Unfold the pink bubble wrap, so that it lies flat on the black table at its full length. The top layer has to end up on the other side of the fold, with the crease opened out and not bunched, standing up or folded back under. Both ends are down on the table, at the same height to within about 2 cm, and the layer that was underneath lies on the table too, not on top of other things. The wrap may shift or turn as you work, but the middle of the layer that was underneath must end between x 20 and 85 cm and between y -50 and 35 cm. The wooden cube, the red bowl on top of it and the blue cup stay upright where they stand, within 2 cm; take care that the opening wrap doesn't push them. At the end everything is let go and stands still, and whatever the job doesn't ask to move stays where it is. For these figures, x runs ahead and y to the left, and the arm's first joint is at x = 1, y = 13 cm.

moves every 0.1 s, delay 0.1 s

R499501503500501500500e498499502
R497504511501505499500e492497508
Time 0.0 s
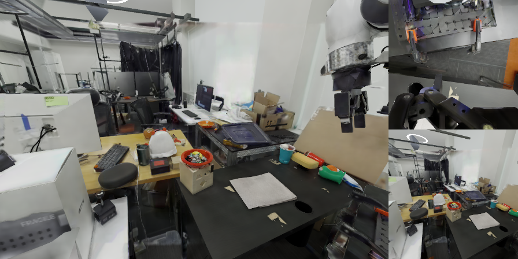C521 R610542353514594470414497450086e672435287

R493508524503511498500e484494517
R490514541505519497500e474490528
R489521558506526496500e463488542
R489529573507532494500e454488556
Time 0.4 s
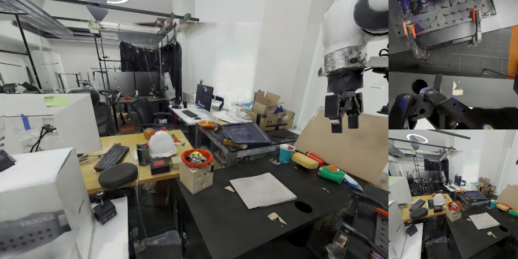C521 R607545361510596473407499462086e667433292

R492538585507537493500e449491571
R496548595507541492500e446497584
R502559601507545492500e447505594
R509569605507547492500e451515602
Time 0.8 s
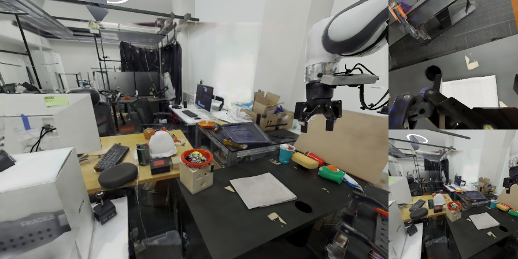C521 R605557385504598480400505502086e655432310

R517579605507548493500e457526606
R524587602507549493500e464537607
R531592595507549494500e473546605
R535595586507547495500e483554600
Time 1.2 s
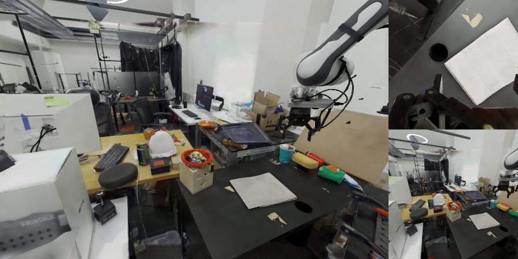C521 R612580414501599488414507551086e645439336

R538595575506545496500e491560591
R539593564506542497500e499563581
R538587553506539498500e504563570
R535578543505535499500e508559558
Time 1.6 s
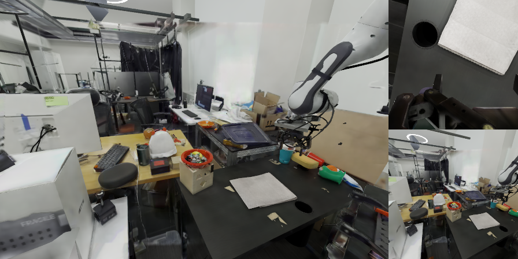C521 R625607433500600495445504583086e642454360

R530566533505529500500e510552546
R522551525504523500500e510542534
R513534518503516500500e508530522
R504518513501509500500e505517512
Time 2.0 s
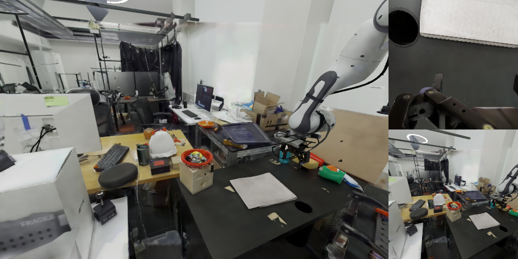C521 R635625439501600499468501595086e644467372

R499506510501505501500
R497500508
R497498505
R498499504
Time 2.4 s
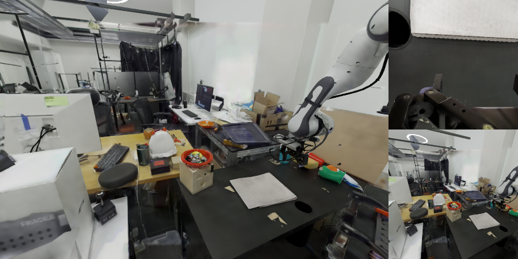C521 R635627441501600500471500596086e644470374

R499499503
R500499502
hold
hold
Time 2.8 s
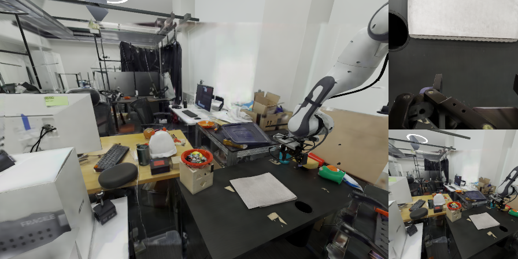C521 R635627442500600500472500596086e645470374

hold
hold
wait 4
R497515497
R495529494500502499500
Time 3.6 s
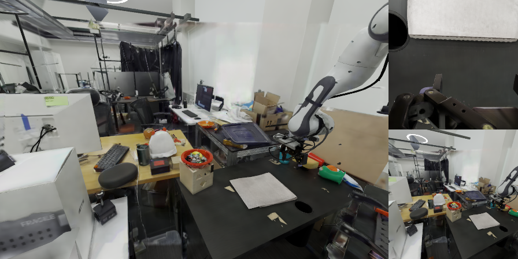C521 R634627442500600500472500596086e645471375

R493536493
R493544495
R493549497501502500500
R495544500
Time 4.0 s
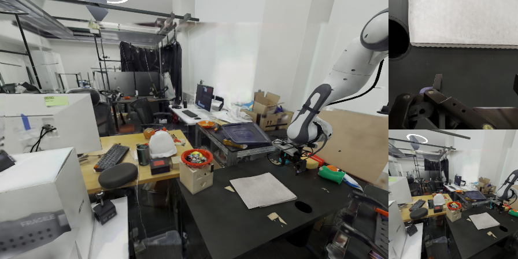C521 R633638438500600499474501597086e644477378

R497542503
R498536505
R498531506
R498523506
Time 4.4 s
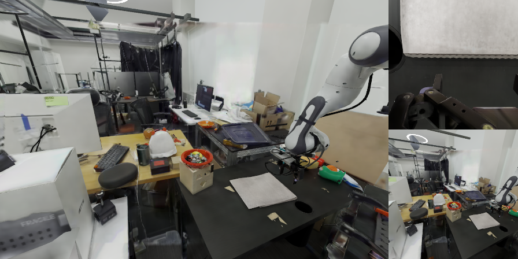C521 R632649438499600499475501597086e643486382

R498520505
R498517505
R499515504
R499513504
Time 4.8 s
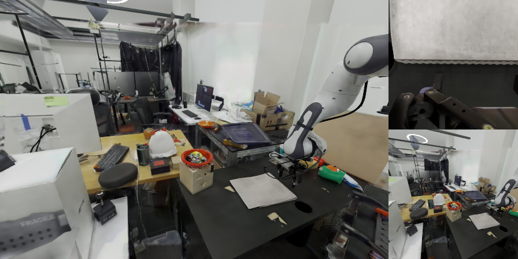C521 R632654438499600499475501597086e643491383

R499513503
R499512503
R499512503
R499510503
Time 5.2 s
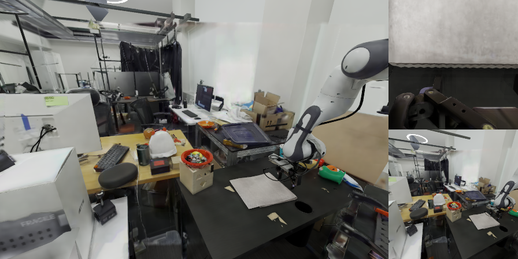C521 R632657438499600499475501597086e643494384

R499507503
R499505503
R499503502
R500502502
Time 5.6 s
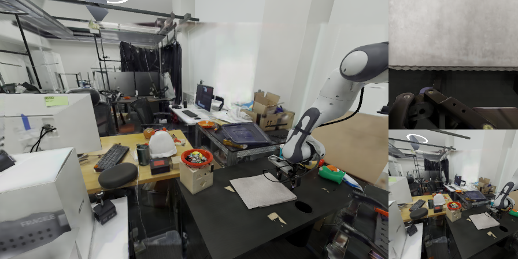C521 R632658439499600499475501597086e642496384

hold
hold
hold
hold
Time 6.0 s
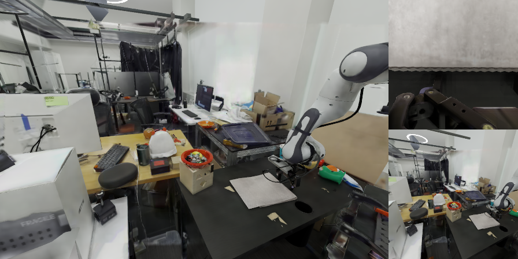C521 R632659439499600500475500597086e642496384

R495500499
R489501497
R480501500500496499500
R472501503500492499500
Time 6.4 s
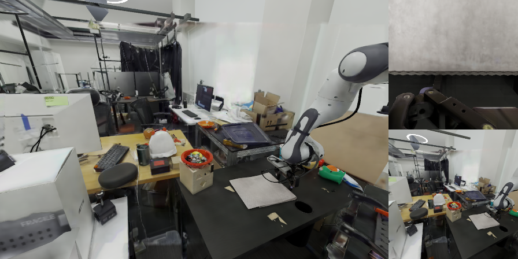C521 R629659438499600500474500597086e640497384

R464501504500488499500
R460501504499485499500
R458501502499483498500
R457501500498481498500
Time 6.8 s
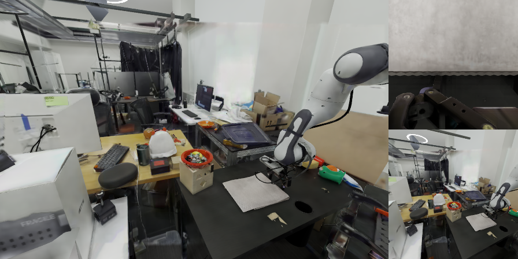C521 R615659440498600502464498593086e634498383

R466501499498484498500
R467501498498483498500
R467501496498482498500
R469501496498483498500
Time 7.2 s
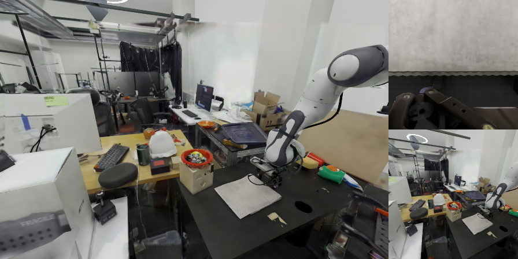C521 R602659439499600502451498587086e627499381

R465501492498483499500
R462501490498483499500
R466501489498484499500
R467496483498488498500
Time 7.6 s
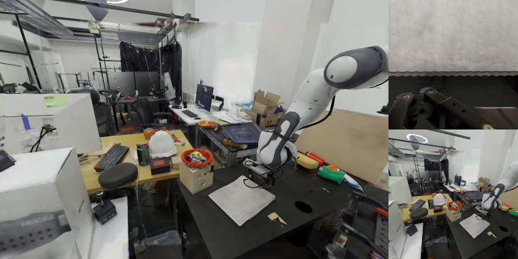C521 R590659436499600502439498579086e621500378

R469492478498491498500
R473489475497494498500
R473490471497496498500
R473490468497497498500
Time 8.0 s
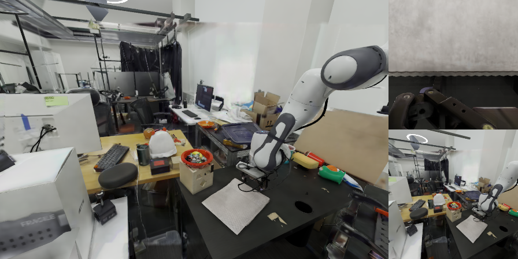C521 R579659431499600502434498575086e615501375

R477490468498498498500
R476492466498499498500
R475493464498499498500
R478494468
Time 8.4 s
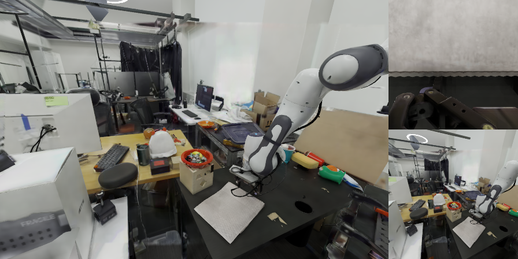C521 R569659422499600501433498574086e609501371

R477495468
R477497468499499498500
R479499470
R478499469499499499500
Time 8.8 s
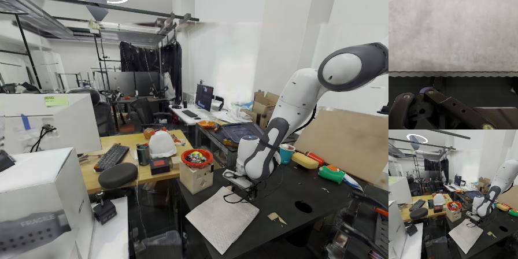C521 R559660413499600501432499573086e604501367

R477498468
R486498477
R495497487
R504497495
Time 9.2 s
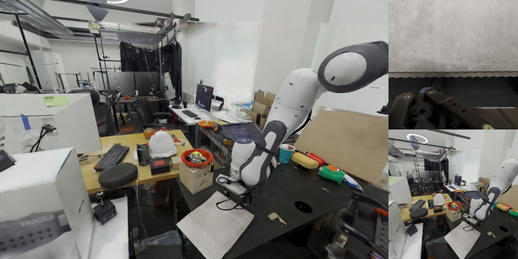C521 R551660405499600500431499572086e599501363

R512478503
R515460506
R513437504499500499479
R513419499498500498479
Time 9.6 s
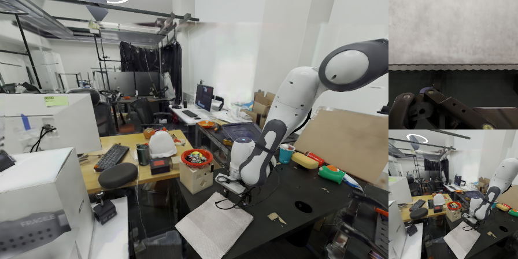C521 R551655408498600502431497573083e600496362

R514432494498499498482
R517451489497499497493
R518473486497499497500
R518488486497499497500
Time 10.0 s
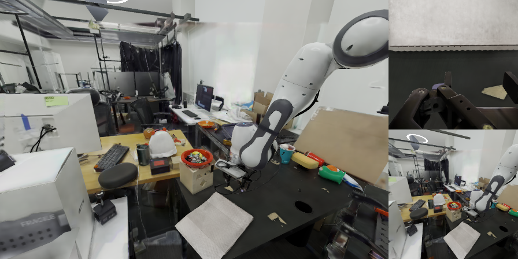C521 R550640409498600503432497573066e602485360

R516493488497499498500
R513493491497499498500
R510491495
R506491498
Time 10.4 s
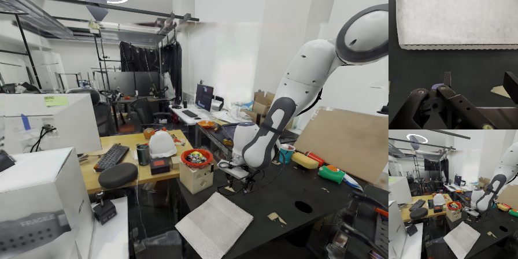C521 R554640407500600501432500573066e603483360

R503493499
R501496499
hold
R498502499
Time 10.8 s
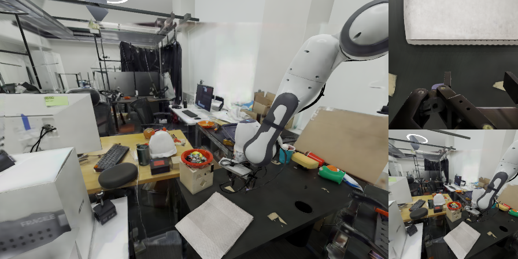C521 R555637406500600500431501573066e604481360

R498503500
R498503501
R499503502
R499503502
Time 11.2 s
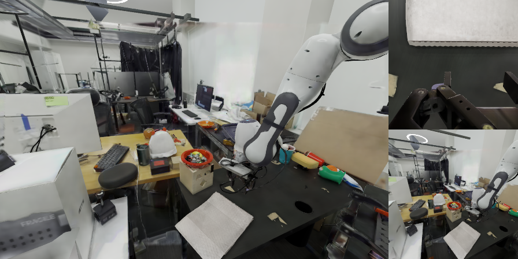C521 R555637406500600499431501572066e604481360

R499503502
R499503502
R499503502
R494504498500497499500e496505499
R483508489500490497500e488509493
R467512475499479493500e475516484
R449517459499467489500e461524472
R435521445500457485500e449533457
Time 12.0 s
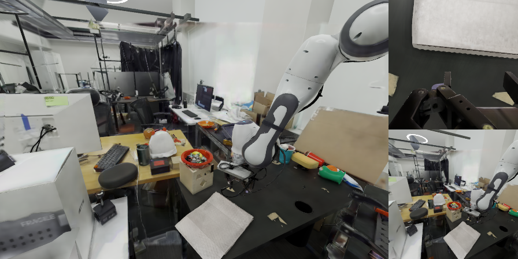C521 R550639400506600497419506559066e600483356

R427523434503448481500e441540444
R426522429506442477500e440547431
R428519428510439474500e443551421
R431513430513438473500e450555414
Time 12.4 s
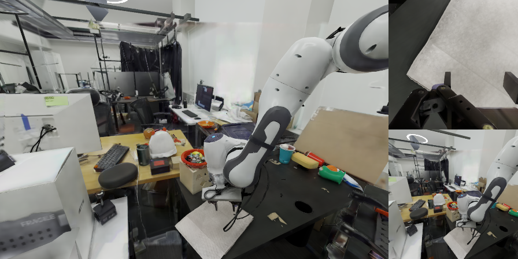C521 R530643375526596507404525507066e586491340

R433506433516440474500e460556411
R437499436518444475500e470555412
R442493441519450478500e481552417
R448489448518457482500e489548427
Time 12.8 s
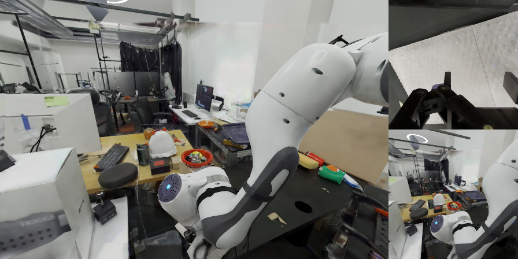C521 R514642350537584540425552460066e576503316

R457489458516466486500e495541442
R468492474512477491500e499532460
R478497490508487495500e500524478
R485501501504493498500
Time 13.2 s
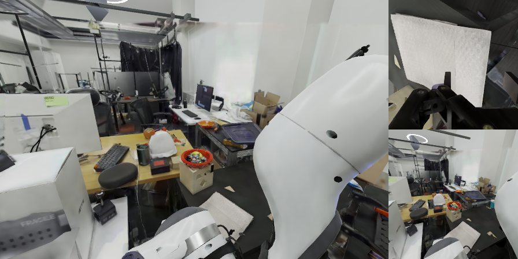C521 R505639338532573560444566449066e574510301

R489502506502496499500
R491502504501497500500
R493502500
R493502498
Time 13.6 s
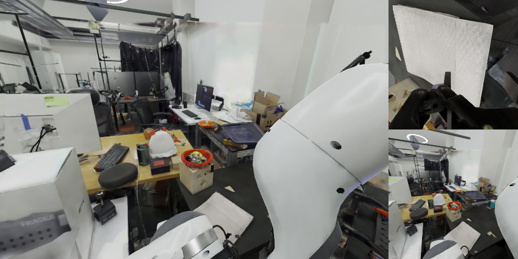C521 R504639340532572561446567449066e574513300

R494502497
R496502497
R498501498
hold
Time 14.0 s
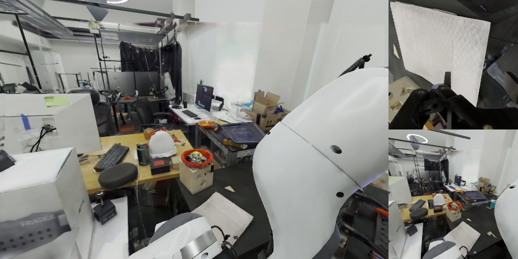C521 R503639339531572562447567448066e574514300

hold
hold
hold
hold
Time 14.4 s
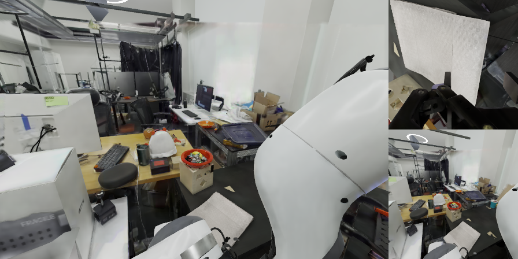C521 R502639339530572563447567448066e575514299

R502512507
R502525515
R502527515
R501536520
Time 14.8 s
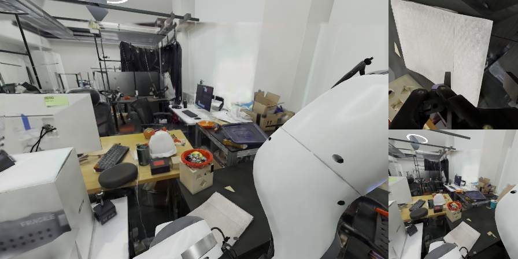C521 R504642342531571563447568450066e575517300

R500541522498501501500
R498535519
R501531517
R505525515
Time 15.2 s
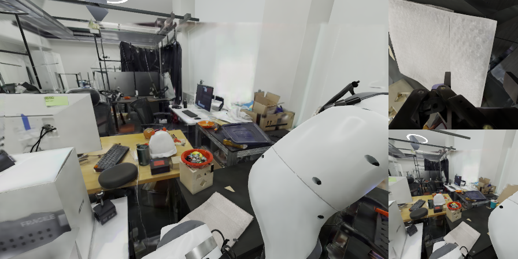C521 R505652348532570563447569450066e575525303

R510518516
R514511517
R517504518
R520499518
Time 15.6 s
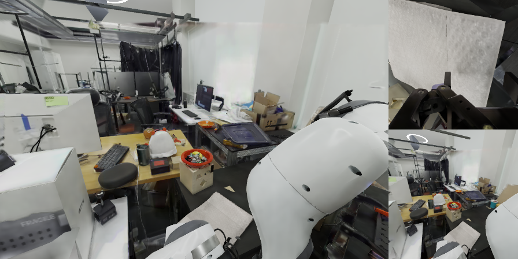C521 R508657353531571563447568450066e576527305

R519489513
R517480508
R514474503
R514471501
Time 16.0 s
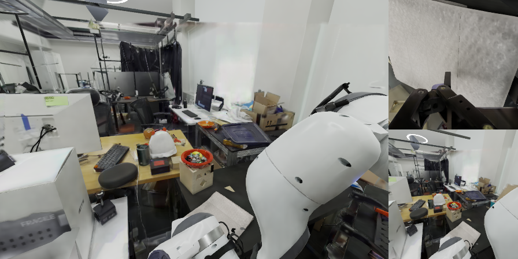C521 R511655358531571563448568449066e575523307

R513473500499502501480
R513476499499502502480
R511478497499502502460
R510479496499501502468
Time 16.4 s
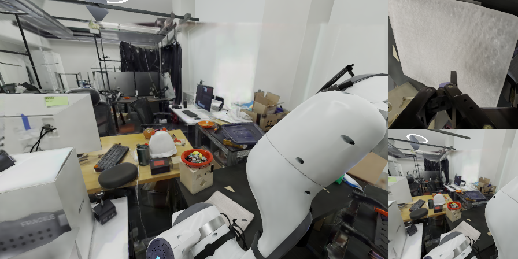C521 R511649358531571563447568449042e574516307

R508479494499501501460
R506478492499501501468
R505477491499501501478
R505475490499501501488
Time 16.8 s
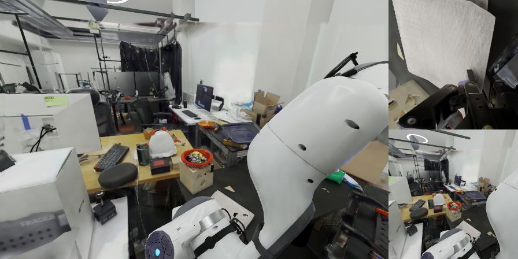C521 R511644358531572563447568449013e574512306

R507479491499501501488
R509484493499501500488
R511489494
R511493494
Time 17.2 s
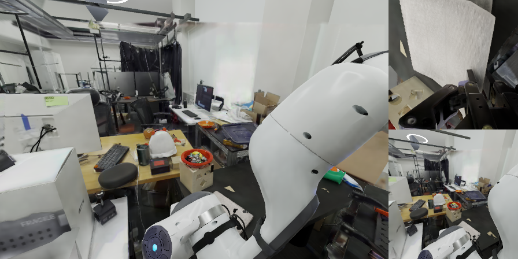C521 R510641357530572563446567449013e574509306

R511494494
R510494494
R509494495
R508496496
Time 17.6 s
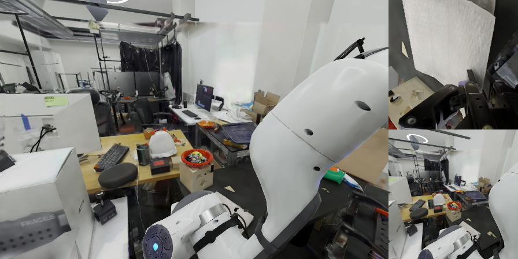C521 R511639357531572562447567449013e575507306

R507499498
R504502499
R502503500
R499504501
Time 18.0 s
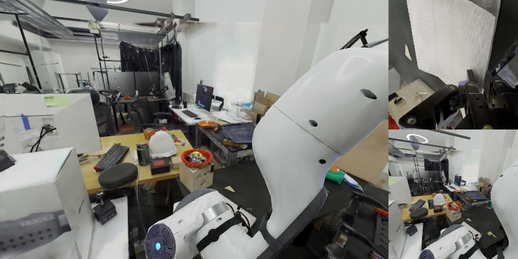C521 R513639356532572562446567449013e575504306

R498503502
R497502502
R497502502
R498502502
R498502502
R498502501
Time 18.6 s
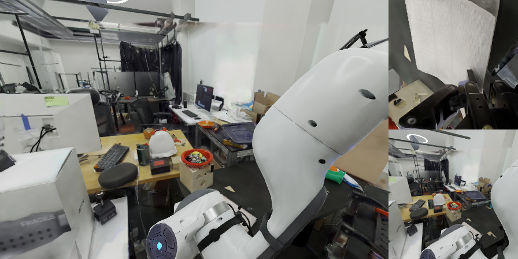C521 R513639356531572562446567449013e575504306

R498502500
R498501500
R498501500
R498501500
R498501500
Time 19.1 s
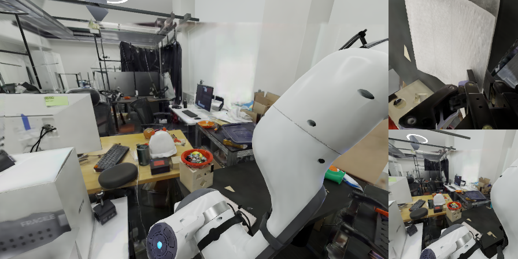C521 R513639356531572562446567449013e575504306

R498502500
R499502500
R499502501
hold
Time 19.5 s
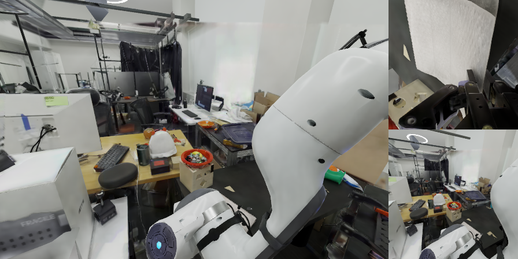C521 R512639356531572562446567449013e575505306

hold
R506482505497500504490
R511462509493500507490
R520444514490500511490
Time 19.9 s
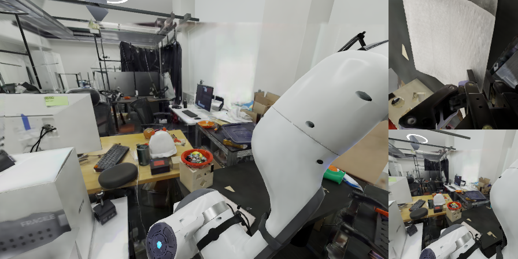C521 R511639357528574561445564447013e576501308

R531430518487501513490
R533441512490501510490
R544439512489501510490
R550440512488500510490
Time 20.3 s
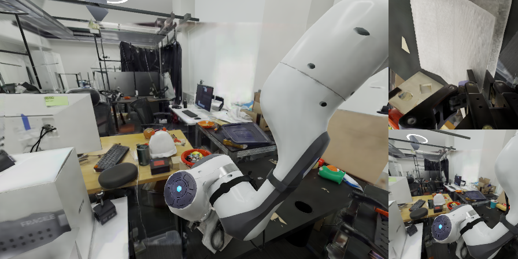C521 R513624365519583553437552442013e581483314

R558439518485500513490
R550452513488500509490
R554451517487500510490
R552459515488500510490
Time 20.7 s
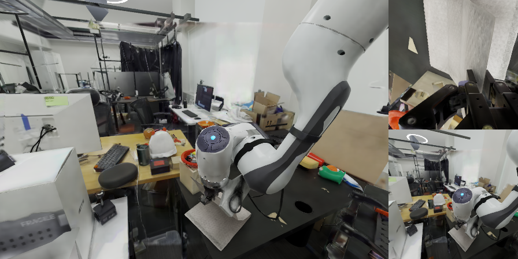C521 R522611373509590543432537437013e591466322

R552465516487500512490
R553468518487500512490
R544475511490500509490
R542477510490500509490
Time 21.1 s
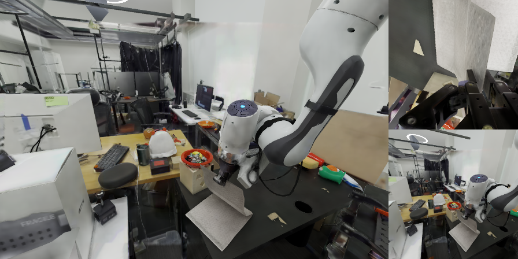C521 R533603383499594533429523434013e602457330

R539479508489501510490
R541479511487501512490
R536481509490501509490
R539482512490501509490
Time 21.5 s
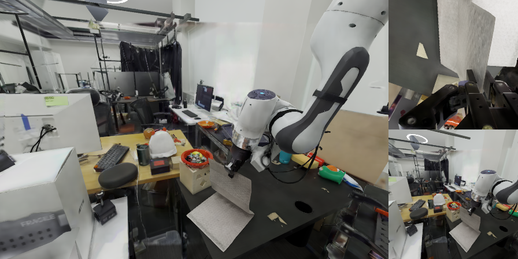C521 R542600389489597524427509432013e612453338

R539483513490501510490
R541484515489501512490
R536486512492501509490
R539490514493501509490
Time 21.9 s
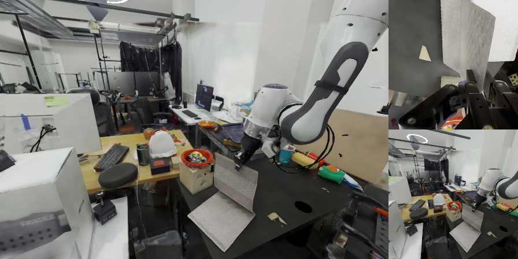C521 R550597397480597514426494433013e624451348

R539493513492501509490
R541496515491501510490
R534499511493501508490
R535507513493501507490
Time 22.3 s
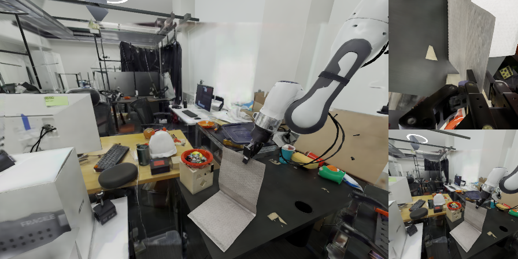C521 R560595405471595508427483434013e640451356

R533513511492501507490
R533516513490501508490
R527514508491501507490
R527517511491501507490
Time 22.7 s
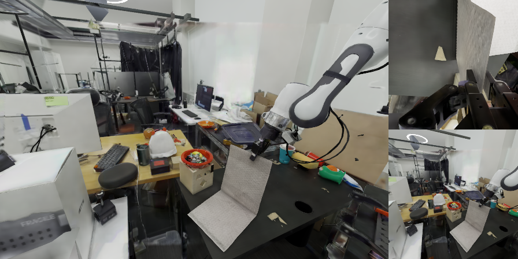C521 R570597411464593503428474436013e655456364

R526520513491500508490
R528522515490500508490
R521519511491500507490
R521521512491500507490
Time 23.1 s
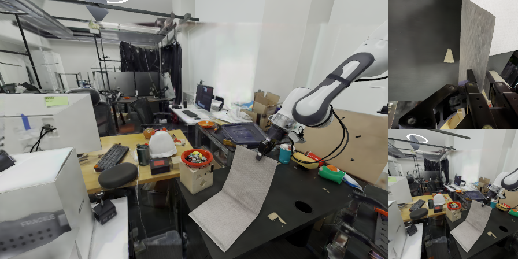C521 R579601418458590497429465439013e669464369

R521522512491500508490
R524524514491499508490
R518520510492499507490
R518523510492499508490
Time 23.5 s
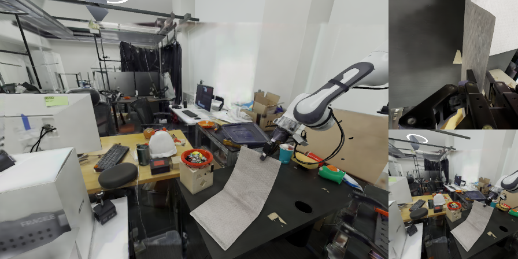C521 R588606425452587492431457441013e681473372

R517526510491499508490
R519530512491499509490
R512524507492499507490
R512527507492499508490
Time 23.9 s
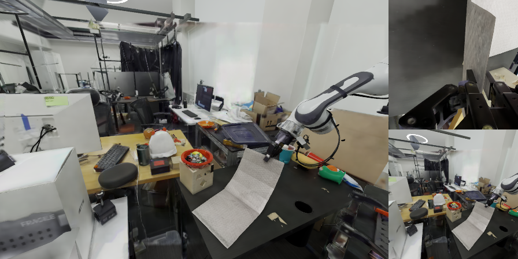C521 R595613431446583488434449444013e689484374

R511530506492498508490
R514534509491498508490
R509528504493499506490
R510532505493499506490
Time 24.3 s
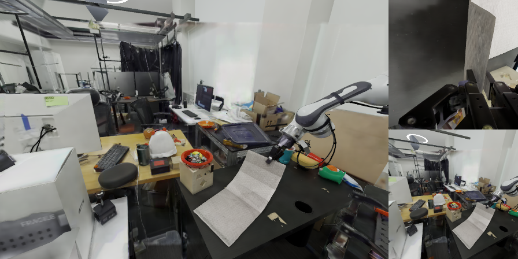C521 R601619437441579484438443447013e695495375

R511535505493498506490
R513538506492498506490
R515540508492498506490
R513540507493498506490
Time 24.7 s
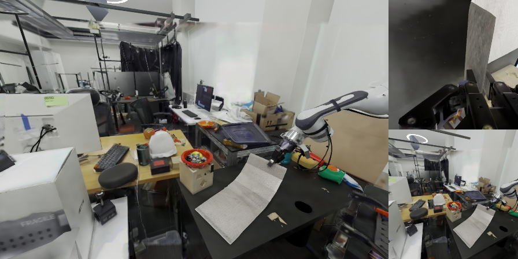C521 R607628441437575480441437450013e697505375

R509536505494498506490
R502527500495498504490
R499523498495498503490
R498520497496498503490
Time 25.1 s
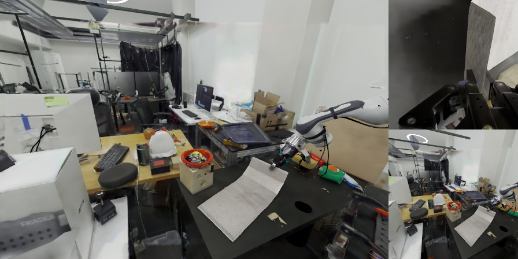C521 R612636445434572478443433452013e697515376

R497519497496497502490
R496517496496497502490e482509509
R495516495496497501490
R495515494496497500490
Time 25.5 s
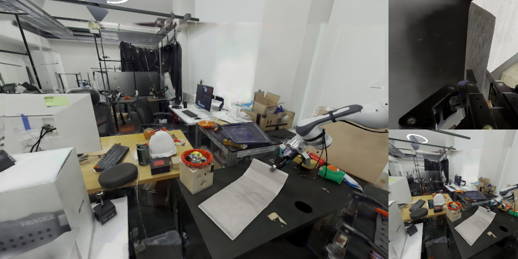C521 R614639447432570478445431453013e697520376

R495515494497497500490
R496514494497497500490
R496514493497497500490
R495512491497497500490e483499509
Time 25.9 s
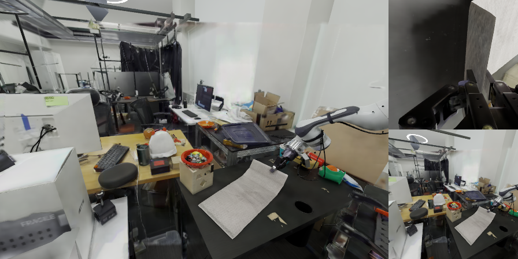C521 R615642448431569477445430454013e695522377

R493509490497497500490e484496509
R492507489497496499490
R492505489497496499490
R493504489497496499490
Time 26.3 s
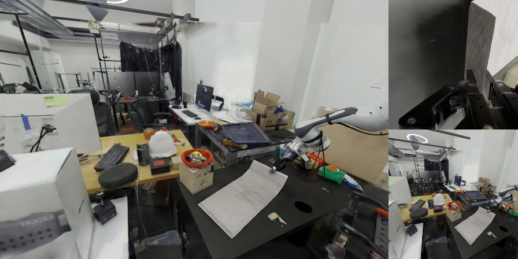C521 R615643449431568477446430454013e693523377

R493504488497496499490
R495504490498497498490
R498501493499497498490
R501499496
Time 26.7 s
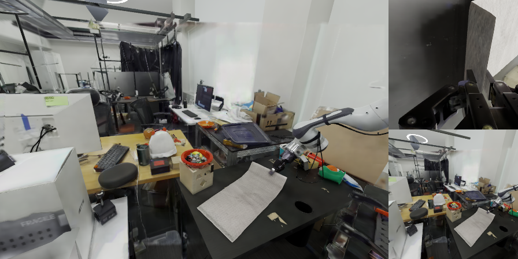C521 R612645446431568474447429454013e691522378

R503497498
R503497498
R502499498
R500500497
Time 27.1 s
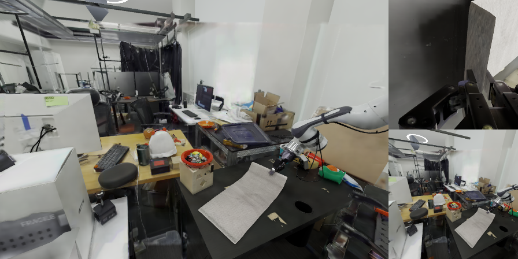C521 R614644447433569473446430453013e690521379

R499500497
R498500497
R498500497
R498500498
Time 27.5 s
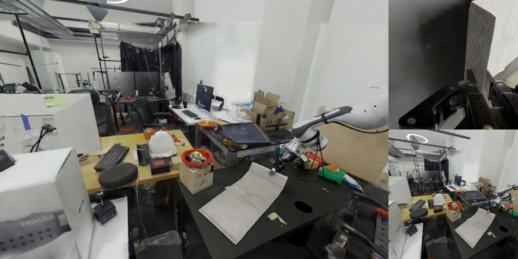C521 R613644446433569473446429454013e690521379

hold
hold
hold
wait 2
R500499502
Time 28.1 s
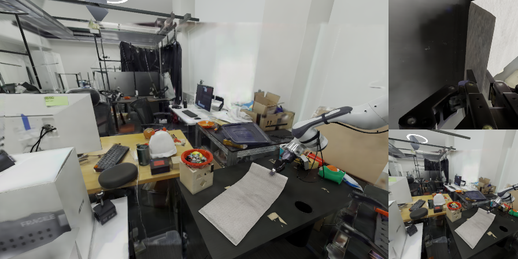C521 R613644445433569472447429454013e691521379

R502500505500501500523
R505501507500501500523
R511500513501501500540
R517498518502501499540
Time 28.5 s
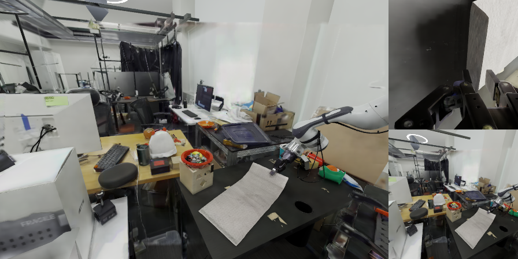C521 R615644446433569473446429454032e691520379

R523485523504500496540e497485503
R526473525505499494540e498471503
R520458519507499490535
R514448511508499488526
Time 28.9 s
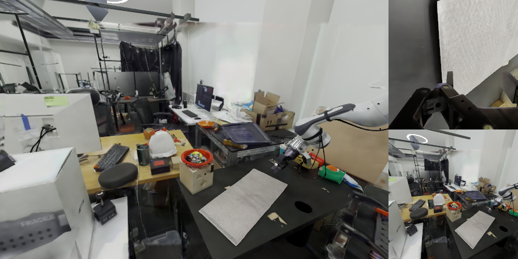C521 R621639453434572478444434451070e692515379

R506443500508499486516
R502441492508500485506
R502458488505500488500
R503475487502500491500
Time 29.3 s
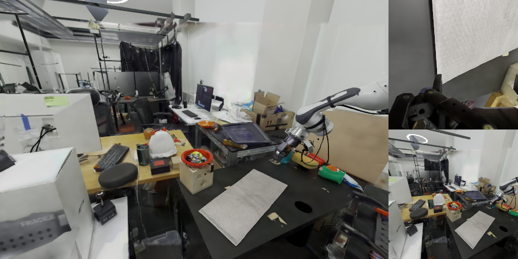C521 R621623456443580485438445444086e692500378

R505490490500501494500
R505499495500502496500
R504502498500502497500
R503502501
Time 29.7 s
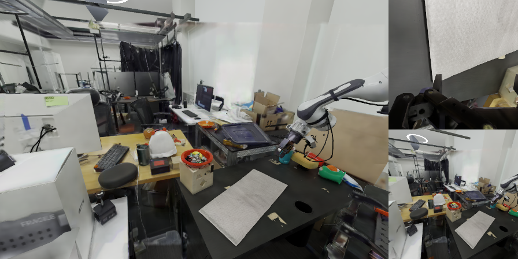C521 R622620453445582485436447444086e691493376

R502500502
R501499502
R500498502
R499499501
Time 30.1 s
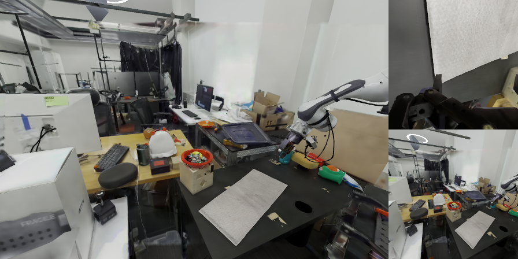C521 R622620453446583486435448445086e692492376

R499499501
R498500501
R498500501
hold
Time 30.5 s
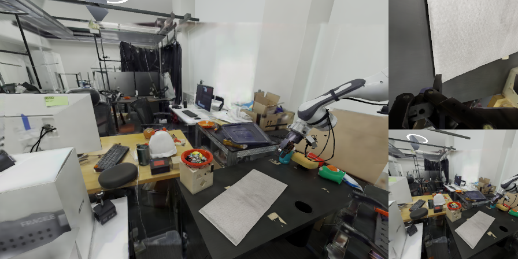C521 R622620453447583486435449444086e691492376

hold
hold
hold
hold
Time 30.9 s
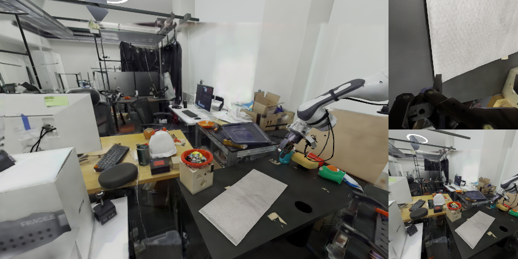C521 R622620453447583486435449444086e691492376

hold
hold
hold
hold
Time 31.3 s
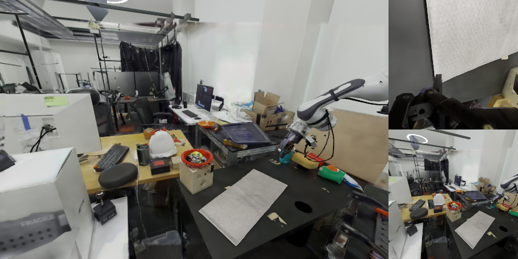C521 R622620453447583486435449444086e691492376

hold
hold
hold
hold
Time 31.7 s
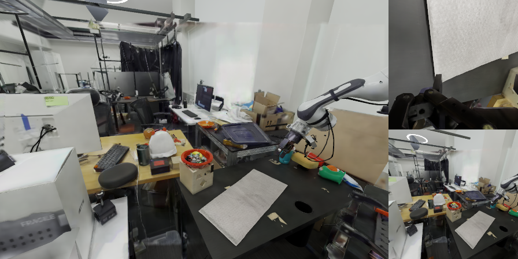C521 R622620453447583486435449444086e691492376

hold
hold
hold
hold
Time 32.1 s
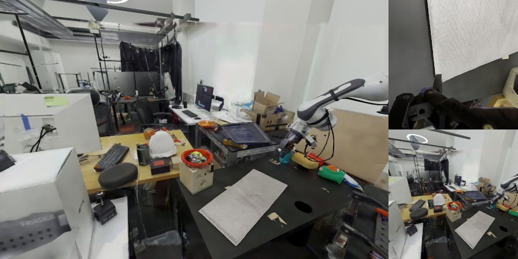C521 R622620453447583486435449444086e691492376

done
